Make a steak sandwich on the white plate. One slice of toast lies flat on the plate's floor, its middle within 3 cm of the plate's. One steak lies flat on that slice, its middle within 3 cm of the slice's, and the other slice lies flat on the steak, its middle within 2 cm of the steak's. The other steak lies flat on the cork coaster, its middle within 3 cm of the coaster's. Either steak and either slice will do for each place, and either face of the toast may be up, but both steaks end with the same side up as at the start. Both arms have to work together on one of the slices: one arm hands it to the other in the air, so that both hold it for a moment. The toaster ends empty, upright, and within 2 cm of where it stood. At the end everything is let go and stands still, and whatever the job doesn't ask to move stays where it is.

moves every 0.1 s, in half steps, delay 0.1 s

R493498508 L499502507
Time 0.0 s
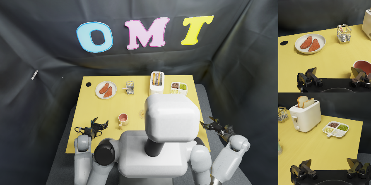C558 R624783364466559573591500542090e595763239 L428782362518557580598499478089e434741217

R487494515497502500500 L498504514497500500500
R470488538496506499500e526484491 L494510532494498500500
R457480553494506498500e537482497 L491512547494498500500e432512544
R431478564491506498500 L489514567493498502500e398502565
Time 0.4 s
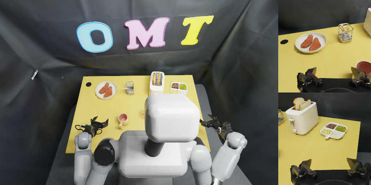C558 R619781370470562573593502537090e603757238 L427783368517559579598499479089e424742224

R424468585493508496500 L485522575489498504500
R404488583479510497500e763238530 L487524582489498501500
R379496593471512496500e756250620 L483530581487496502500e362438616
R362504600469512497500e722296696 L482530582486496504500e387446624
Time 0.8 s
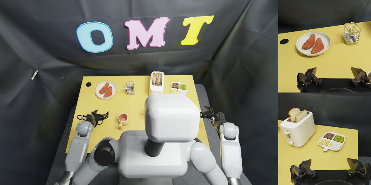C558 R612771387477559577596500529090e628735241 L424787385514565574598498483089e400737243

R350508603466514497500e687324758 L482530582486498504500
R344508603466514494500e646316807 L480530584487498502500
R350504603468512491500e596278843 L480532584487496502500e452468622
R362502597471512485500e527242853 L477534584489494504500e462468620
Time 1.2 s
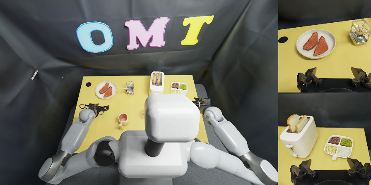C558 R591768405481568571598508518090e650707275 L422793402513572568599497485089e385730268

R368506594475512483500e455256835 L477536584489496504500
R376504594478512483500e400296798 L482540582488496505500
R375498598483512486500e366350755 L483538583489494504500e497482614
R369500593488508489500e357410704 L480542581489496504500
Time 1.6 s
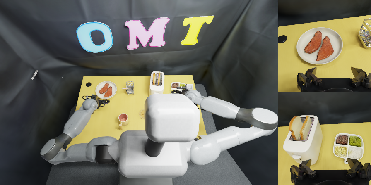C558 R569768423493578562600506505090e643675324 L420801419510578562599497488089e382727291

R375504582489506491500 L477544581488496505500
R385510575490508494500 L486550578487494502500e520486608
R382510575490508496500 L483550575489494504500
R387512572490510496500e383534595 L482554569489494504500
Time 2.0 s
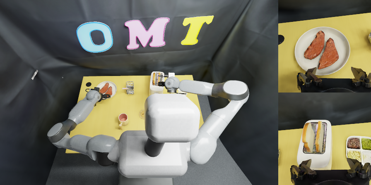C558 R547770438500584555600503497090e617667353 L418811434507583555600498490089e386725312

R391510570491510498500e389554581 L485554566487494502500e541492594
R412512546492508501500 L485540548490496502500e530486572
R443510530496504499500 L482524532496498505500
R471504515e477532517 L487512512
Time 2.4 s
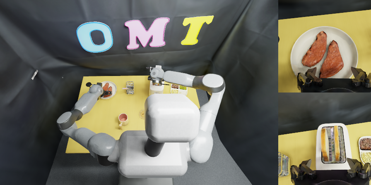C558 R532771448504586551600501491090e601673365 L417819444505586550600498492089e391724326

R489502504e499528507 L496504505
R497506497 L496500502
R504502501
R504500501
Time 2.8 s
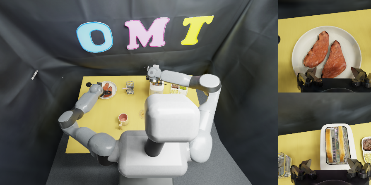C558 R529772449504586550600500491090e599676367 L417820445504587550600499493089e392725327

hold
hold
hold
hold
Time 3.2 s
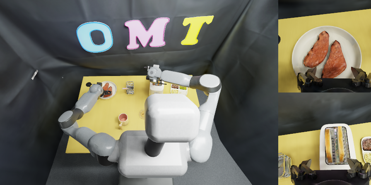C558 R530771449504586550600500491090e599676367 L416820445504587550600499493089e393725328

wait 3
R501508514500502500460 L500504503500500500490
R502516528500502500460 L502508507500500500490
R501532551500500500463e484552515 L505518510500500500493
R502546565500500500482e476568519 L507524514e513488527
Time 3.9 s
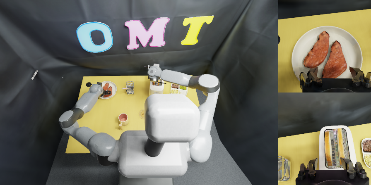C558 R530773454505586551600500490055e597679368 L417821446504587550600499493081e393725329

R501560554497504503493 L507532514498502499500e516484533
R497558543 L501532514
R496544529 L498532511
R500536518e488542505 L501532508
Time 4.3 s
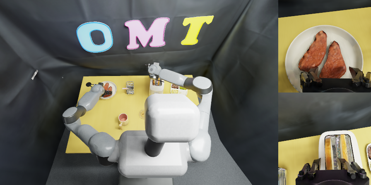C558 R531784465505586550599501489043e593690370 L418827450505586550600499492080e397724334

R498524511e495538503 L502530501
R495520503 L500524500e510492516
R496510502 L500516500e507486517
R494502500 L499510502
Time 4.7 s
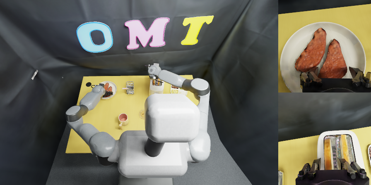C558 R532788467505586550599501489043e592694371 L418832450505587550600499492080e399725337

R494500500 L500506500
R494500500
R494500500
R494500500
R494500500
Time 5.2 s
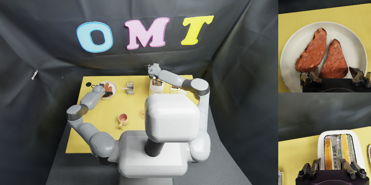C558 R531788467505586550599501489043e592694371 L418833450505587550600499492080e400724338

hold
hold
hold
hold
R500500500500500500460 L500500500500502500460
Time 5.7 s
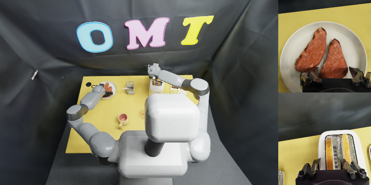C558 R531788467505586550599501489043e591694371 L418833450505587550600499492080e400724338

R500500500500500500460 L502500501500502500460
R500500500500500500469 L499498502500500503460
R500500500500500500486 L497498500500500503460
R500500500500500500487 L501498498500500500460
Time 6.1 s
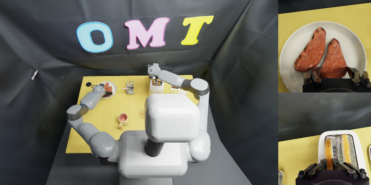C558 R531788467505586550599501489014e591694371 L418833450505587550600499492068e400724338

R500500500500498500487
hold
L502482501
L500462500
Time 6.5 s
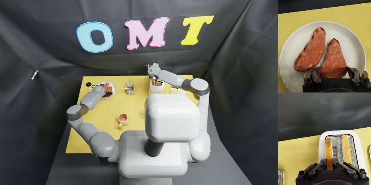C558 R531788467505586550599501490014e591694371 L419832449505587549600499491068e398723336

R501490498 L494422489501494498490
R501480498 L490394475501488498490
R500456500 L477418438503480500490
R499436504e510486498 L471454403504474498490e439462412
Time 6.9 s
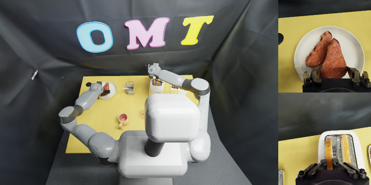C558 R531785466505587549599500490014e592693371 L413815444499587550600500502061e390717327

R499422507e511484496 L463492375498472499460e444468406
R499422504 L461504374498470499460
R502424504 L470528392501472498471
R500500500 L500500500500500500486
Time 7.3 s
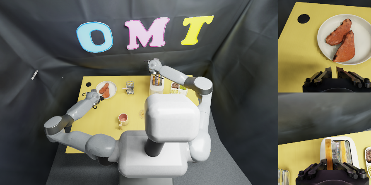C558 R531770466504587549600501490013e594690370 L403816420488586550597499525000e381712312

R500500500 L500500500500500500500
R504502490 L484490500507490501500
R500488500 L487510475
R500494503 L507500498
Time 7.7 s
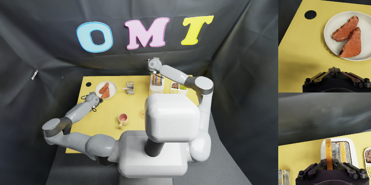C558 R530771466504586550599501490013e594689370 L402816419488586549597499525000e380711310

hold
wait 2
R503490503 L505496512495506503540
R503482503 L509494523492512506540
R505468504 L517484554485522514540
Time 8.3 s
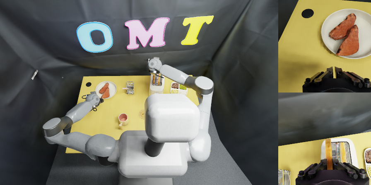C558 R530769466504587550600501490013e594688370 L404816421488587547598502521027e383711315

R506456505 L523484571477532520540
R505460507 L530488590476536524533
R505472507e503502500 L522500588474536527520
R503488503e502512501 L506512585471540533507e649370688
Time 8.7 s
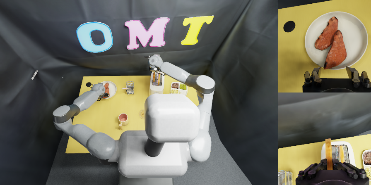C558 R531762467504586550600500490013e594686370 L415817434488593534599515494070e396705337

L491512593474540536500e689402675
R503504500 L474506576484528531500e660450618
R504504501 L467498553493516523500
R504502501 L474502520495506512500
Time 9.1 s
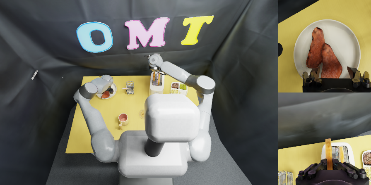C558 R531761467504586550600501490013e595687370 L417820446479595525592528471071e420692361

L490502505e519502509
L493500502
L495498503
L497498503
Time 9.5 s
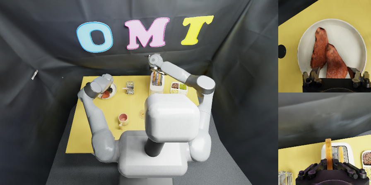C558 R531762467504586550599501490013e595687370 L415821448477594524590530469071e425693364

hold
hold
L499504502
L499510502
L498524499499500504500
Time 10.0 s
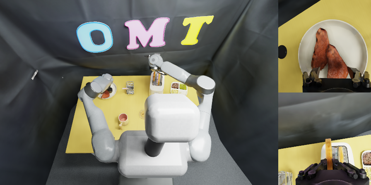C558 R531762467504586550599501490013e595687370 L415821448477594524590530469071e426693364

L498534496499498507500e541516517
L497538492499498507500e541516517
L485534493499500510500
L485528490
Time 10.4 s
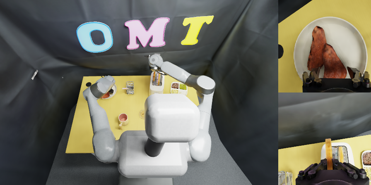C558 R531762467504586550599501490013e595687370 L414828447472593523589535470071e431696366

L494522489
L492512493e514500505
L492510493e518496507
L494502498
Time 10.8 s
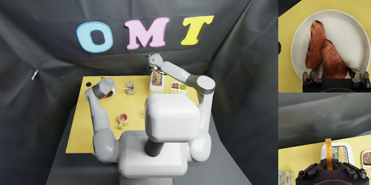C558 R531762467504586550599501490013e595687370 L413831446471593523589535470071e433698367

hold
hold
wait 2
L500500500500500500494
L500500500500500500494
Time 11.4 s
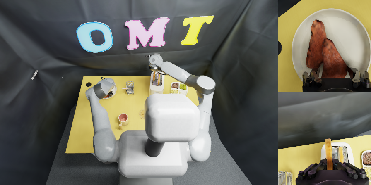C558 R531762467504586550599501490013e595687370 L413831446471593523589535470070e433698367

L500500500500500500488
L500500500500500500488
L500500500500500500488
L500500500500500500494
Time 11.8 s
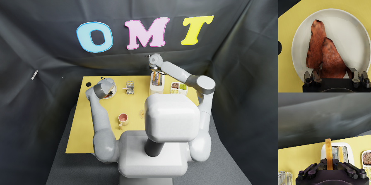C558 R531762467504586550599501490014e595687370 L413831446471593523589535470066e433698367

L500500500500500500494
L500500500500500500494
L500500500500500500504
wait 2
L500484500
L501466498
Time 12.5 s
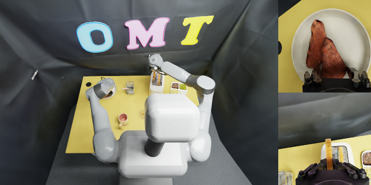C558 R531762467504586550599501490014e595687370 L413830446471593523589535470066e432694367

L500430482501498493500
L500406460499494486500
L499430419500490476500e430392455
L506470383499488467500e415414436
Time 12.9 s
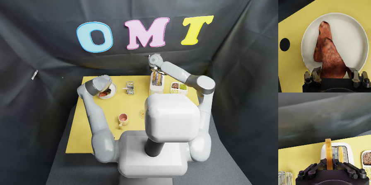C558 R531762467504586550599501490014e595687370 L413814440480595525593526475066e422681361

L502506351493486465500
L509514359496486462500
L510538384498488466500
L506560405498490472500
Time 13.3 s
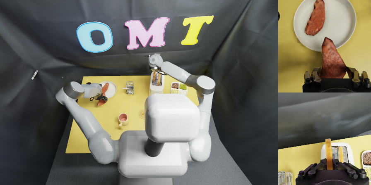C558 R531762467504586550599501490014e595687370 L413817413502597522599501484066e406673348

L507570440497494482500
L500574466498496490500
L502556491e493550505
L497544497e496540505
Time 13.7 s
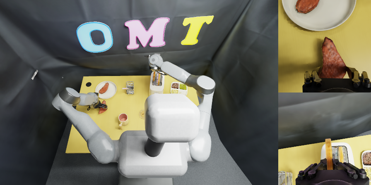C558 R531762467504586550599501490014e595687370 L414831405511597522599492487066e400680345

L500528503
L500518503
L502506504
hold
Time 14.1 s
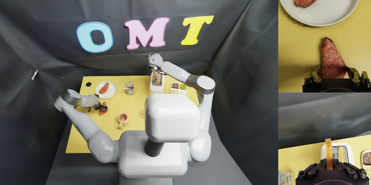C558 R531762467504586550599501490014e595687370 L413835405510597522599492487066e400685346

hold
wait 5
L500498500500500500518
L500496500500500500518
L500464503500500500513
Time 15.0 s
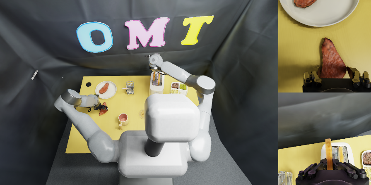C558 R531762467504586550599501490014e595687370 L413835405511597522599492487079e399683345

L500432503503502500500
L492416543513504501500
L486418570518506500500
L480448605524508500500e491506492
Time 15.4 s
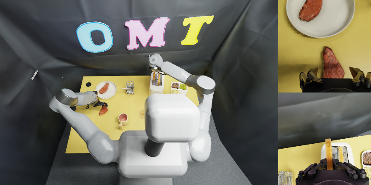C558 R531762467504586550599501490014e595687370 L413820413512595529598493484082e398679342

L472476624527506500500e498540509
L469500627527506500500
L469506630527506502500
L470516623524506503500
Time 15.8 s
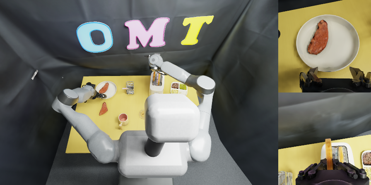C558 R531762467504586550599501490014e595687370 L409817439515588546597496477082e400686345

L470524617520506501500e534594535
L472524584514502502500e526582522
L476516556510498501500
L486506528
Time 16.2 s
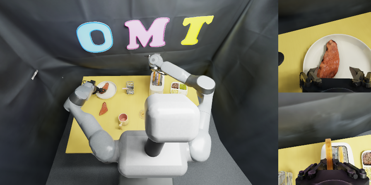C558 R531762467504586550599501490014e595687370 L405822457516582554596498474082e406699351

L492502509
L496500502
hold
hold
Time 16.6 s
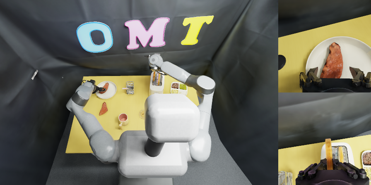C558 R531762467504586550599501490014e595687370 L404822458516582555597499474082e408702353

hold
L500504503
L500508506
L504520511
L504528517
L502534515
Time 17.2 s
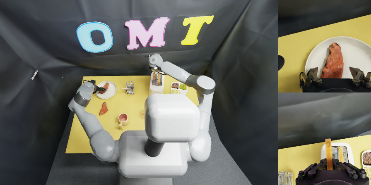C558 R531762467504586550599501490014e595687370 L405825460516582555596499474082e409705354

L499534513
L498528509
L498522506
L496514505
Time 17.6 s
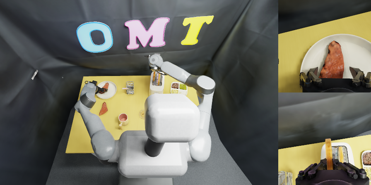C558 R531762467504586550599501490014e595687370 L406831462516582555596499474082e415714356

L497510503
L499506502
L497502500
hold
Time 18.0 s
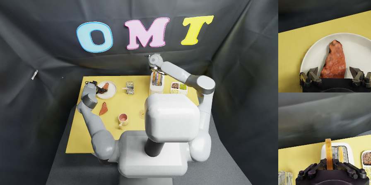C558 R531762467504586550599501490014e595687370 L406833463516582555597499474082e416716356

hold
hold
hold
L501500498499502502460
L501500498499502502460
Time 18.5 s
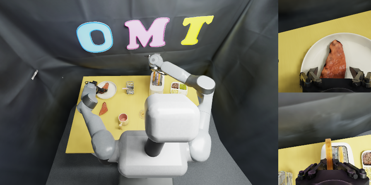C558 R531762467504586550599501490014e595687370 L406833463516582555596499474071e416716356

L500500500500500500460
L499500502500500500460
L499498502500500500460
L500500500500500500460
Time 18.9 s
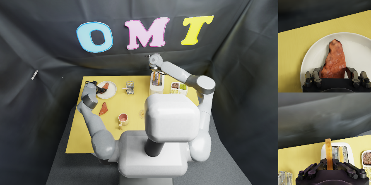C558 R531762467504586550599501490014e595687370 L406833463516582555596499474062e416716356

L500482500
L500464500
L499420502
L504392498
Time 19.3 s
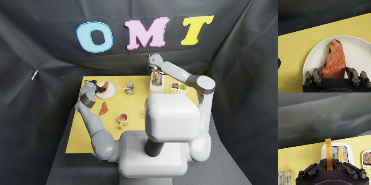C558 R531762467504586550599501490014e595687370 L405825462515582555597499474062e412707354

L528378490
L548384473e435400446
L580406450e435422435
L607420444501504496490
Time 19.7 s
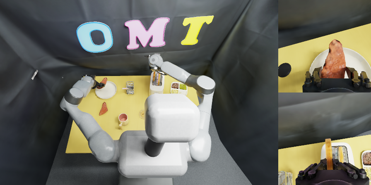C558 R531762467504586550599501490014e595687370 L409802458513582555597501476062e401687346

L624434433500508494490
L617438430498506496490
L614442430
L619444431500506497490e474484459
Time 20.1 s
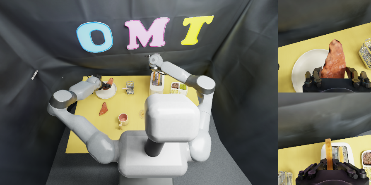C558 R531762467504586550599501490014e595687370 L431789445515582555596500474062e393678336

L620458426500506497490e478496468
L621468425
L624486422
L621498422501506498490
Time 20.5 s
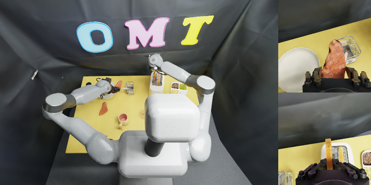C558 R531762467504586550599501490014e595687370 L453783430516582555596499473062e392676333

L619518421500506500490
L616534421e518532537
L612550423497506497490e524548545
L608558424498506496490
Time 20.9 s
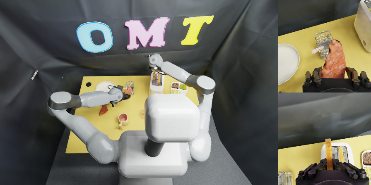C558 R531762467504586550599501490014e595687370 L476788416517582555596500470062e396680340

L603564428
L600568428
L597572431e559578557
L593576433e563592550
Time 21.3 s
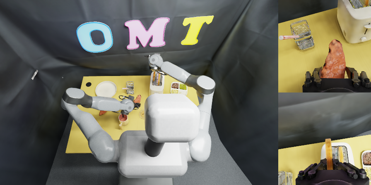C558 R531762467504586550599501490014e595687370 L496802403518582555595500469062e407692352

L577590445
L555600461497502500490
L523596483
L507588492e517574493
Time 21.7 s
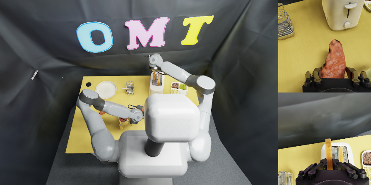C558 R531762467504586550599501490014e595687370 L508818394519582554595499468062e418706359

L499568502e503562487
L498556499
L500532506
L499520502
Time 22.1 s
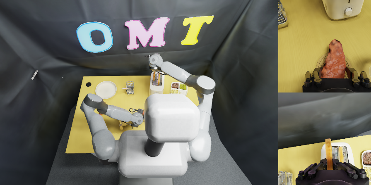C558 R531762467504586550599501490014e595687370 L508831393519582553595499468062e420717358

L499510502
L500504500
hold
hold
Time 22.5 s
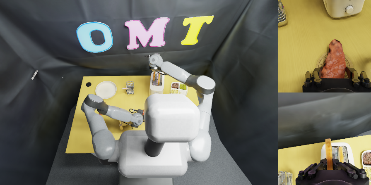C558 R531762467504586550599501490014e595687370 L508832394519582554595499468062e421718358

R487500494496502507490 L500500500501500498515
R472500489495504514490 L500498500501500498515
R440500480495510527490 L499472492500500500512
R416502469491514540490 L500446484
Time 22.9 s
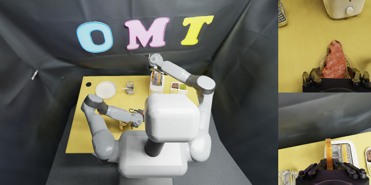C558 R526761465497588548598511485014e595689370 L508831393518582554595499468074e420715358

R398502462491514547490e510560498 L492404488508510507500
R400502463491514547490e511578496 L481378491514516515500
R396510458488514550490 L461376506520522520500e444440476
R395510459488516550490 L446384517523526523500e432444459
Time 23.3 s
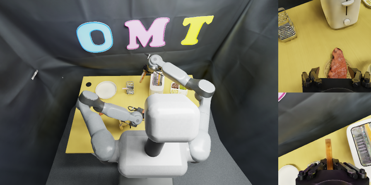C558 R504761458471585544586543473014e597700369 L502809392516579559590513459075e413704356

R399510460489516549490 L427398532524524524500
R396512458489514549490e496602483 L422404544526528525500
R399516455489514549490e488618477 L412414546528528529500
R390518452488514550490 L411414547529528531500e429442420
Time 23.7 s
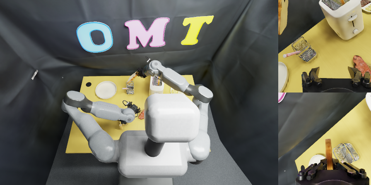C558 R487761453451576544565565461014e597713367 L488791400514571569578535448075e401692347

R393518452488512548490 L411416544528528529500e428448406
R398516453489512546490e466608463 L410416546526528528500
R425514464492510533490e463598463 L410416546526526528500
R444512467493504523490 L405416548525524527500
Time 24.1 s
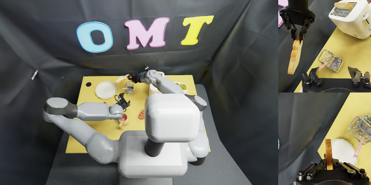C558 R469763446434560546537579451014e593732361 L470774410517559579554561443075e388681328

R469500484495502512490 L412426561522520524500
R488500492e476534485 L413436581521516521500
R493496496e476534485 L449478601517512514500
R490498494 L478518614509504508500
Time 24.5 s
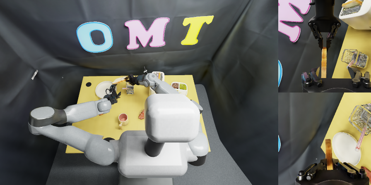C558 R465764444431556546531580448014e589741357 L454760426522548585533578447075e383675316

R491498495 L499530584
R495498496 L501522554e520514547
Re488518489 L502512525e507514519
Re487518491 L499502510
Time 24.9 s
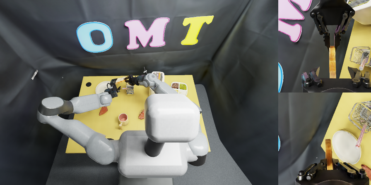C558 R464764444431556546531580449014e588743356 L455766438521548585532579448075e388674326

R494498495
hold
hold
hold
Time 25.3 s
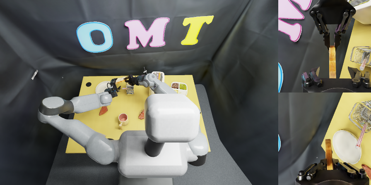C558 R464764443431556545530580448014e587745356 L455766439521548585532579448075e388675327

hold
hold
L500500500500500500460
L500500500500500500460
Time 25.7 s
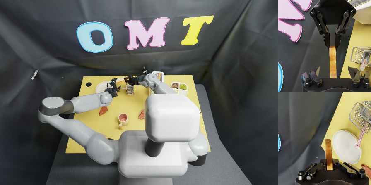C558 R464764443431556545530580448014e586745356 L455765439521548585531579448064e388675327

L500500500500500500460
L500500500500500500460
L500500500500500500466
L500500500500500500481
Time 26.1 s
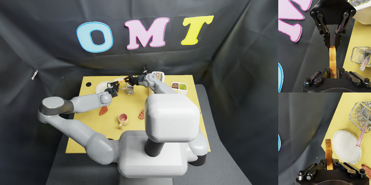C558 R464764443431556545531580448014e586745356 L455765439521548585531579448014e388675327

L501500498500500500486
L501500498500500500487
L501500498500500500487
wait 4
R502498501500500500531 L498502499
R503498500500500500531 L496502499
R516488490500500500526 L480508501
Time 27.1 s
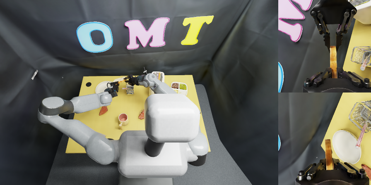C558 R463764443430556545530580448035e587745355 L455765439521547585532579448013e387675326

R529480482500500500509 L463516503
R573474484503496487500e543492493 L422530520501496508490
R608472485505492473500e557474499 L394542530501492517490
R629480514510488458500 L385566541502486523490e503532518
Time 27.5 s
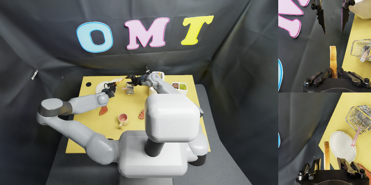C558 R475760438434562543540577450043e593742356 L442771441518548586528581449013e387677327

R633496536513484448500 L395584544500484527490e514544539
R629512541515484444500 L411598539501484530490
R621520534513484442500 L422604535502486531490
R615526526512482441500 L430612526500486527490
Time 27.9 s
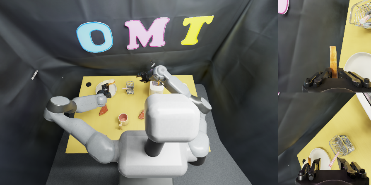C558 R500762444456579542573559465043e601729360 L424790449499549587516586452014e391686335

R612528523512482444500 L432608523502486525490
R615532520512484444500e532426512 L449578519501492517490e525564529
R620538517512484441500e537422509 L465550512499496510490e514546512
R629538517512484444500 L478516510502496504490
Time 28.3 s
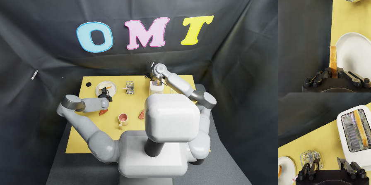C558 R522769447485588545595526481043e606718362 L414808451487549586509587452014e397697344

R627540512511486448500 L493502508
R595534506506490466500e533454492 L496496507
R562524501503494481500e528450495 L496496505
R542504507502500489500 L497498503
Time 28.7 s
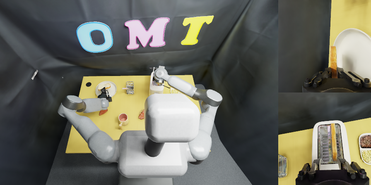C558 R540776449503587550599503490043e611710361 L414808452486548587508588453014e398699344

R519500503 L499498504e506494508
R506500500 L497498503e506494508
L499496502
R503502500
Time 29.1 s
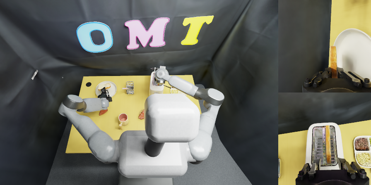C558 R541776449504587550599501490043e612708361 L414808452486548587508588453014e399698345

R503500500
R503500500
hold
hold
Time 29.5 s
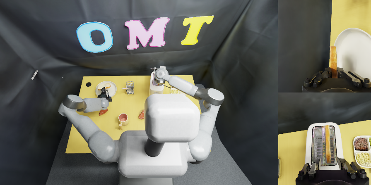C558 R542776449505587550599501489043e612708361 L413808452486548587508588453014e399699345

hold
R502508515500500500495 L502514504
R503516530500500500495 L505526507
R504534551 L503546508
R502548565e463488521 L502558513
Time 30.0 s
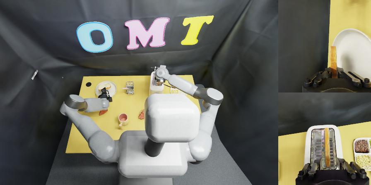C558 R542779456504586550599501490039e609708363 L414813453487548587508588453014e401702347

R503558558e463490521 L499552507
R506550551 L495540503
R501542533 L495526503
R500538516 L499518502
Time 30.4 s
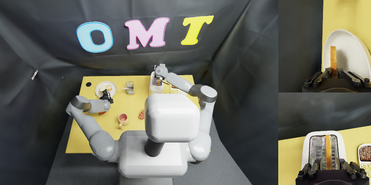C558 R544789466505586550599501489039e604708366 L414822454486548587508588453014e405708349

R498526509 L499508502
R498518506e493490505
R497510503e496488505
hold
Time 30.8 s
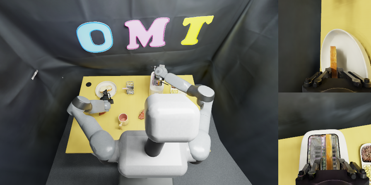C558 R544793467505587549599500489039e601708366 L414823454486548587508588453014e405709349

hold
hold
hold
hold
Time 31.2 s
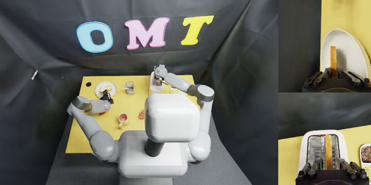C558 R544793468505587550599501489039e601708367 L414823454486548587508588453014e405709349

hold
hold
R498500499503500500461 L498508499493500499524
R500500500503500500461 L500516497483500498524
R500502497500500500473 L500512494480500499519
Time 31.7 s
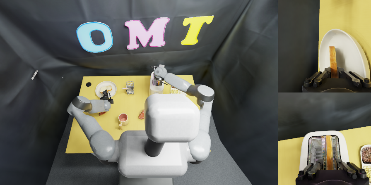C558 R543792468505586551599501490009e601708367 L415825454487554583509584447031e406708350

R504504498498500499492 L500504494481500497506
R503502500500500500492 L501506487481500497500
R500500500500500500493e500484503 L502504486481500497500
Re500482503 L502502483480500499500
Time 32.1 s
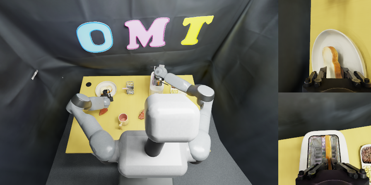C558 R543793468505586550599501489008e601707367 L415827452488565575511576436036e406703351

L502498483480500499500
R498490499 L503486479489500498500
R498480499 L505472473
R499456502 L504464456497498497500
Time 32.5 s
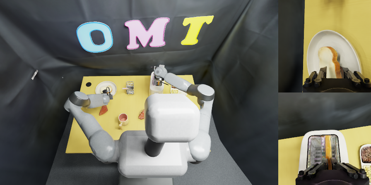C558 R543792467505587550599500490009e602705367 L415824448488571569512570430036e403697349

R502436504 L508456448497496495500
R500422506e507446501 L507444440497480479500e442466439
R499422504e507442501 L507440431493464465500e434470421
R503422505 L507442437491460458500
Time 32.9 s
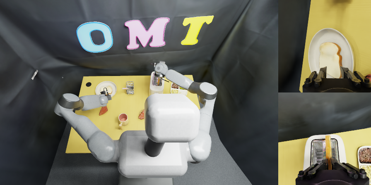C558 R543779467505587550599500490009e603699367 L414814435487575565533565431036e394691338

R503426505 L508444448493462459500
R502444504 L499464443493462462500
R502460504 L500478439493462462500
R502482501 L498498435492462461500
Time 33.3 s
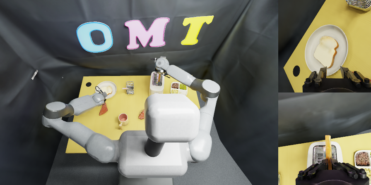C558 R543768467505586550599500490009e603693367 L414807423492582557569546444036e384689323

R502490501e500476500 L499510438493462459500
R500496500e500476500 L499526438493460462500
R503494503 L497536436493460462500
R497496500 L500542436493462462500
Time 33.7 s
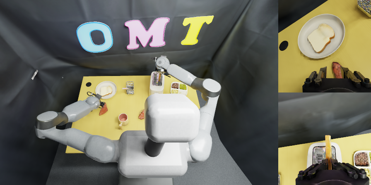C558 R544768468505586550599500490009e603690367 L413811411501585552592520467036e379692311

L495548432491464465500
L499538446493476475500
L499528462496484483500
L499514480498492493500
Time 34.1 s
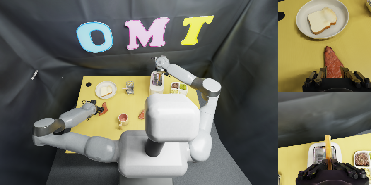C558 R543767468505586550599500490009e603690367 L412818401507587550599500486036e377695304

L498506490
hold
L503502497
L503502497
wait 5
L502506501500500500540
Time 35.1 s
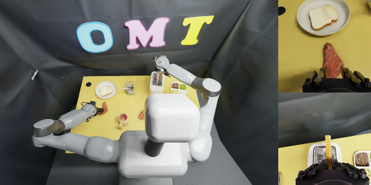C558 R543767467505586550599500490009e603690367 L412819399507587549599499487036e377695304

L502510504500502500540
L501520511500502500538
L500530518500504500520
L500536518500504500508
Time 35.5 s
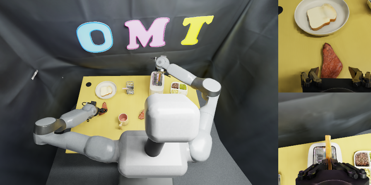C558 R543767467505586550599500490009e603690367 L414823401509587549599499484084e378696308

L497536519502504501500
L497538516
L495538514
L495530509
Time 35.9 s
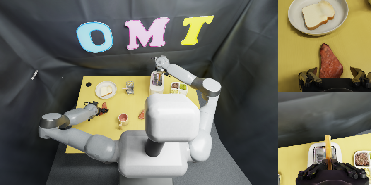C558 R543767467505586550599500490009e603690367 L415829404510587549598499482085e380698315

L496524507
L496516507
L496510505e500512500
L496504505e500510494
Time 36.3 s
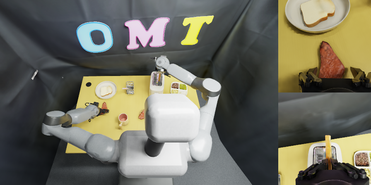C558 R543767467505586550599500490009e603690367 L415834405510587549598499482085e382700318

L496500505
L496498505
L496498505
L496498505
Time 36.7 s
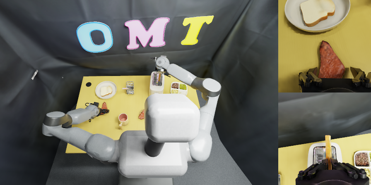C558 R543767467505586550599500490009e603690367 L415835405510587549598499482085e382701318

L497498503
hold
hold
L500500500500502500460
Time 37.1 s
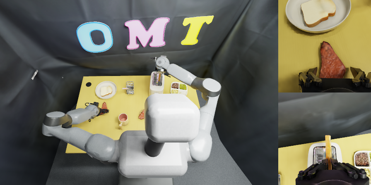C558 R543767467505586550599500490009e603690367 L414834406509587549598499482085e382701318

L500500500500502500460
L497500500500500500460
L498500499500500500460
L500500500500500500460
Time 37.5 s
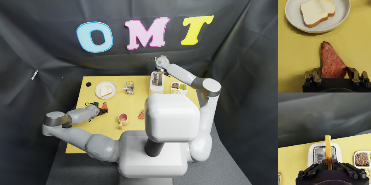C558 R543767467505586550599500490009e603690367 L414834406510587549598499482066e381701318

L500500500500500500460
L500482500
L500466500
L502428513500498500490
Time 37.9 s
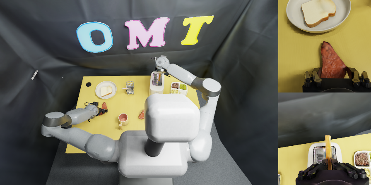C558 R543767467505586550599500490009e603690367 L413832405509587549598499482066e381700317

L507400522500494500490
L509410572504486498490
L510438601504482498490e514506542
L500468622503480500490e530520572
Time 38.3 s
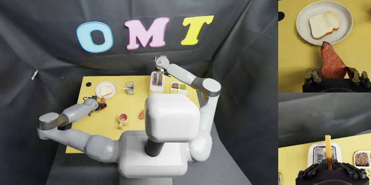C558 R543767467505586550599500490009e603690367 L414816416505587549600499491066e381697317

L494492625503476500490
L490504624502476501490
L489502626502478501490
L485514612500480503490
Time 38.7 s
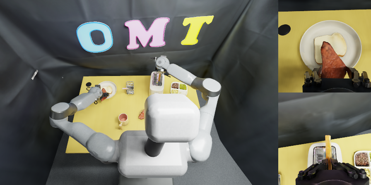C558 R543767467505586550599500490009e603690367 L414815441498587549600498508066e391702334

L487526597500484503490
L486544562500490503490e553546549
L487550539502494501490e542546531
L490548515
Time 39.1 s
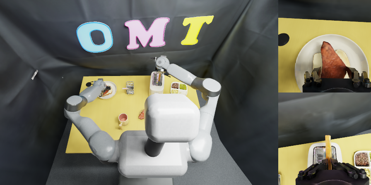C558 R543767467505586550599500490009e603690367 L413823455493587549599499515066e402708346

L495536509
L496522505
L497516500
L499508502
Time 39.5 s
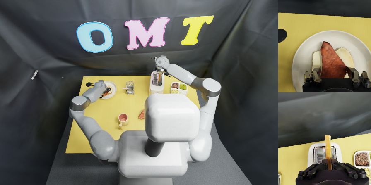C558 R543767467505586550599500490009e603690367 L413828456493587549599499516066e405712348

L500504500
hold
hold
R484500497499502507492 L502498501500500500517
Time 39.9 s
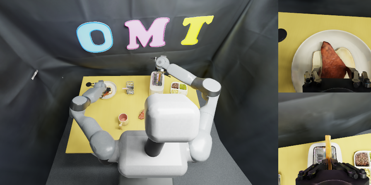C558 R543767467505586550599500490009e603690367 L412829456493587549599499516066e405713348

R468500491498506514492 L502496501500500500517
R431498482493510529492 L501470493500500500514
R400498474491512540492 L501444487
R386496472492514546492 L514408478508516509500
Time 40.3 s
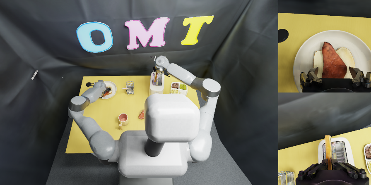C558 R530766464491588547596519482009e603693367 L411824455492587549599500516081e401709345

R382500469491514547492 L528384468516532522500
R380504467489514549492e493580499 L547390458519542524500
R380506467489514549492e490596496 L559402453519548527500
R377512462488516550492 L562416450519548530500
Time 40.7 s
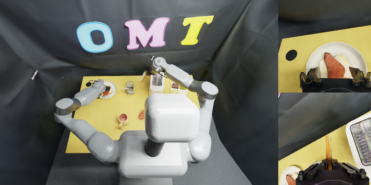C558 R506765459466583545581550470009e601703367 L415801448490578562598520490081e390698334

R377510462488514550492 L565422453520546528500
R377510462489514549492 L566432451519546527500
R381512463489516549492e467610480 L562432453518546529500
R382516461488512548492e458620472 L563434452519544530500
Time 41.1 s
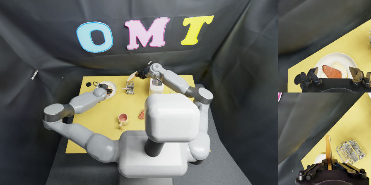C558 R482765454444569546555572458009e597719365 L426785440497566575582545464081e383692321

R382518459486512549492 L563432452520544528500e476494439
R416516469490510533492 L564432447518546529500e477498435
R444514476493504520492e463568473 L560426449519544530500
R474504490498502511492e470556477 L572420454520544528500
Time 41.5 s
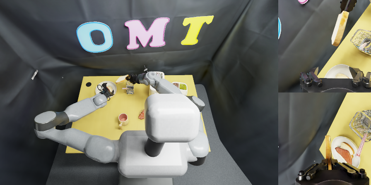C558 R464766449431556546532581451009e591735361 L438770431510554584554568450081e379690311

R488506492496502505492 L583418456519542527500
R498504496 L576462513514528517500
Re485522490 L563510568506516508500
Re483528486 L530530569500506506500
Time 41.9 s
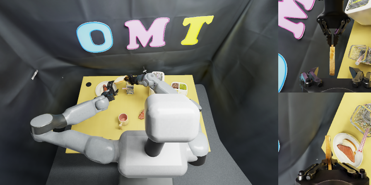C558 R464767448431556546531580450009e587741358 L454763432522548585532579447081e379688311

R497500497 L506520551e520508550
L500512524e507510519
L498502509
hold
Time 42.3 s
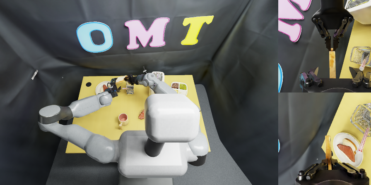C558 R463767448430555546530580449009e586743357 L455766439521548585531579447081e383688321

hold
hold
hold
L499494504503500500460
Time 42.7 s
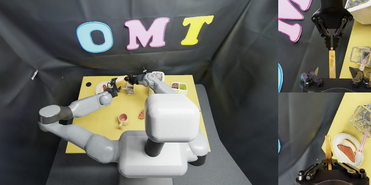C558 R463767448431555546530580449009e586743357 L455765439521548585531579447081e383688321

L498492506502500501460
L497496503500500500460
L497496503500500500460
L499498502500500500460
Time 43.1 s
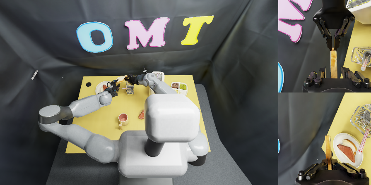C558 R463767448431555546530580449009e586743357 L455765439522548585531579447026e383687321

L499498502500500500474
L499496502500500500491
L500496500500500500492
L500498500501500498492
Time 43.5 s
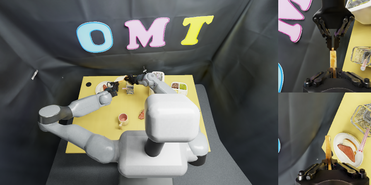C558 R463767448430555546530581449008e585743357 L455765439522548585531579447008e383687320

L500498500501500498492
hold
hold
R503500500500500500540 L497500500
R504500498500500500540 L496500502
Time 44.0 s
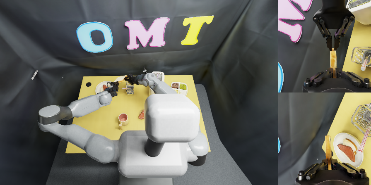C558 R463767447430555546530581449015e586743357 L454764439522548585531579448008e382688320

R515490492500500500540 L482508500
R523478483500500500525 L466516500
R555462476508492491512e542502486 L429536505503494508492
R582454470516484482505e560490486 L403548511508490515492
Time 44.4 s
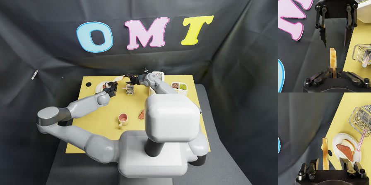C558 R469764444431557545535580451058e591742356 L447766441520545587530581451008e382689319

R591456484524478473500 L397576511512486523492
R592468492527472465500 L400588514515482529492
R589472501529472464500 L418608508515482532492
R588478505530472462500 L425614507518480531492e531578556
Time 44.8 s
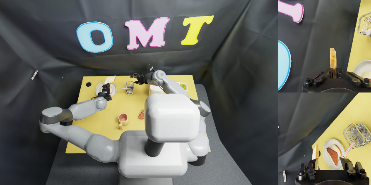C558 R484759440436564542557577471059e601737355 L430778444504537593521591463008e383694321

R588480505529472464500 L433620500515482529492e536592550
R590480504527474465500 L436616503513484525492
R574484503519484475500 L452584503507490517492
R554486502512490484500 L467558501502494510492
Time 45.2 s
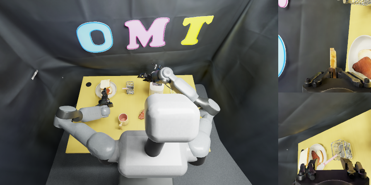C558 R503756440445571544579561499059e612728355 L416801445487525596506597476008e390710332

R526492501505494494500 L482524503502496504492
R509492502e514482499 L496512499
R498494499e507486501
R500494500 L500504500
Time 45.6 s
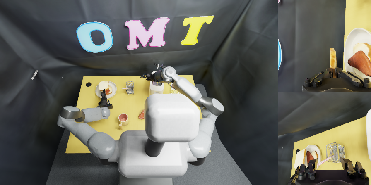C558 R506756441446572544581559502059e616725354 L414803445485523596505597477008e392713334

R498496499 L500504500
R497496497 L501504498
R498496499 L501504498
hold
hold
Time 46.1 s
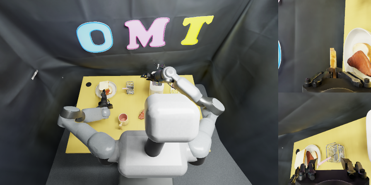C558 R506756440446572544581559503059e616724354 L414803445484523596505597477008e393714334

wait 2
L500512503
L499524507
L501544511
L499556513
L499552507
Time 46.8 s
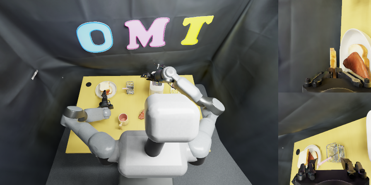C558 R506755440446572544581559503059e616724354 L415812447485524596505597477008e396719336

L495538503
L495524503
L499516502
L499506502
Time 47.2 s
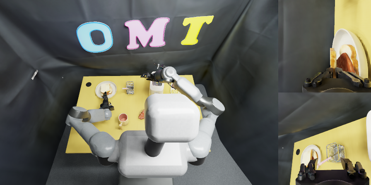C558 R506755440446572544581559503059e616724354 L414818448484524596504597477008e400723338

hold
hold
hold
hold
L501506498491500498518
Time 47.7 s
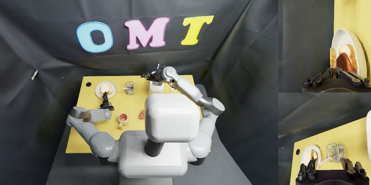C558 R506755440446572544581559503059e616724354 L414818448484524596504597477008e400723338

L501512496481500497518
L502508489477502496514
L505504486477502496500
L504500480477500499500
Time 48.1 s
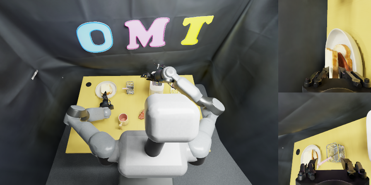C558 R506755440446572544581559503059e616724354 L414821446485539591507592462025e397718338

L510498477479500497500
L509488468487502497500
L509480463
L511472448490500499500
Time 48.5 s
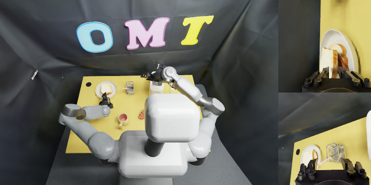C558 R506755440446572544581559503059e616724354 L415819440486547587508588453025e392709335

L517462438481500497500
L518436449478502494500
L517422456478502494500
L514410475480502496500
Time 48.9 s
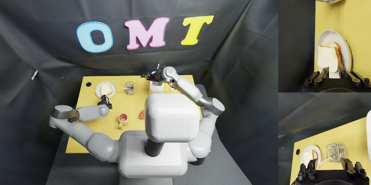C558 R506755440446572544581559503059e616724354 L416808430486560578510580440025e386699327

L513414482478502494500
L507430492487500497500
L504454495493500499500
L504484493e501476498
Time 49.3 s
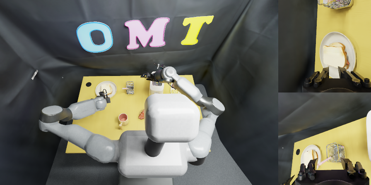C558 R506755440446572544581559503059e616724354 L418795427488570571512572431025e383689321

L501494498e503484503
L503502497
L503502497
L503500497
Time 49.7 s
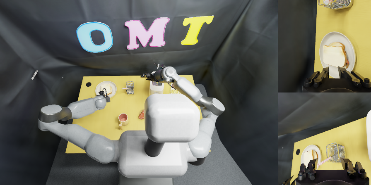C558 R506755440446572544581559503059e616724354 L417794427488570571512572431025e383687321

L503500497
hold
hold
hold
hold
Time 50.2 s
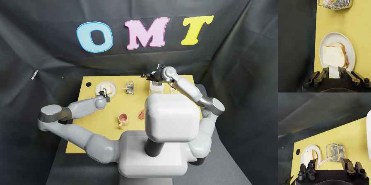C558 R506755440446572544581559503059e616724354 L418794427488570571512572431025e383686321

hold
hold
hold
hold
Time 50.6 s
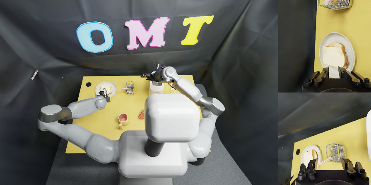C558 R506755440446572544581559503059e616724354 L418794427488570571512572431025e383686321

hold
hold
hold
hold
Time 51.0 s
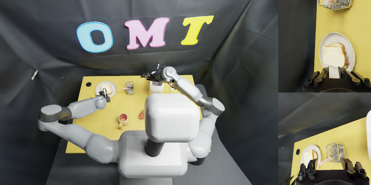C558 R506755440446572544581559503059e616724354 L418794427488570571512572431025e383686321

done
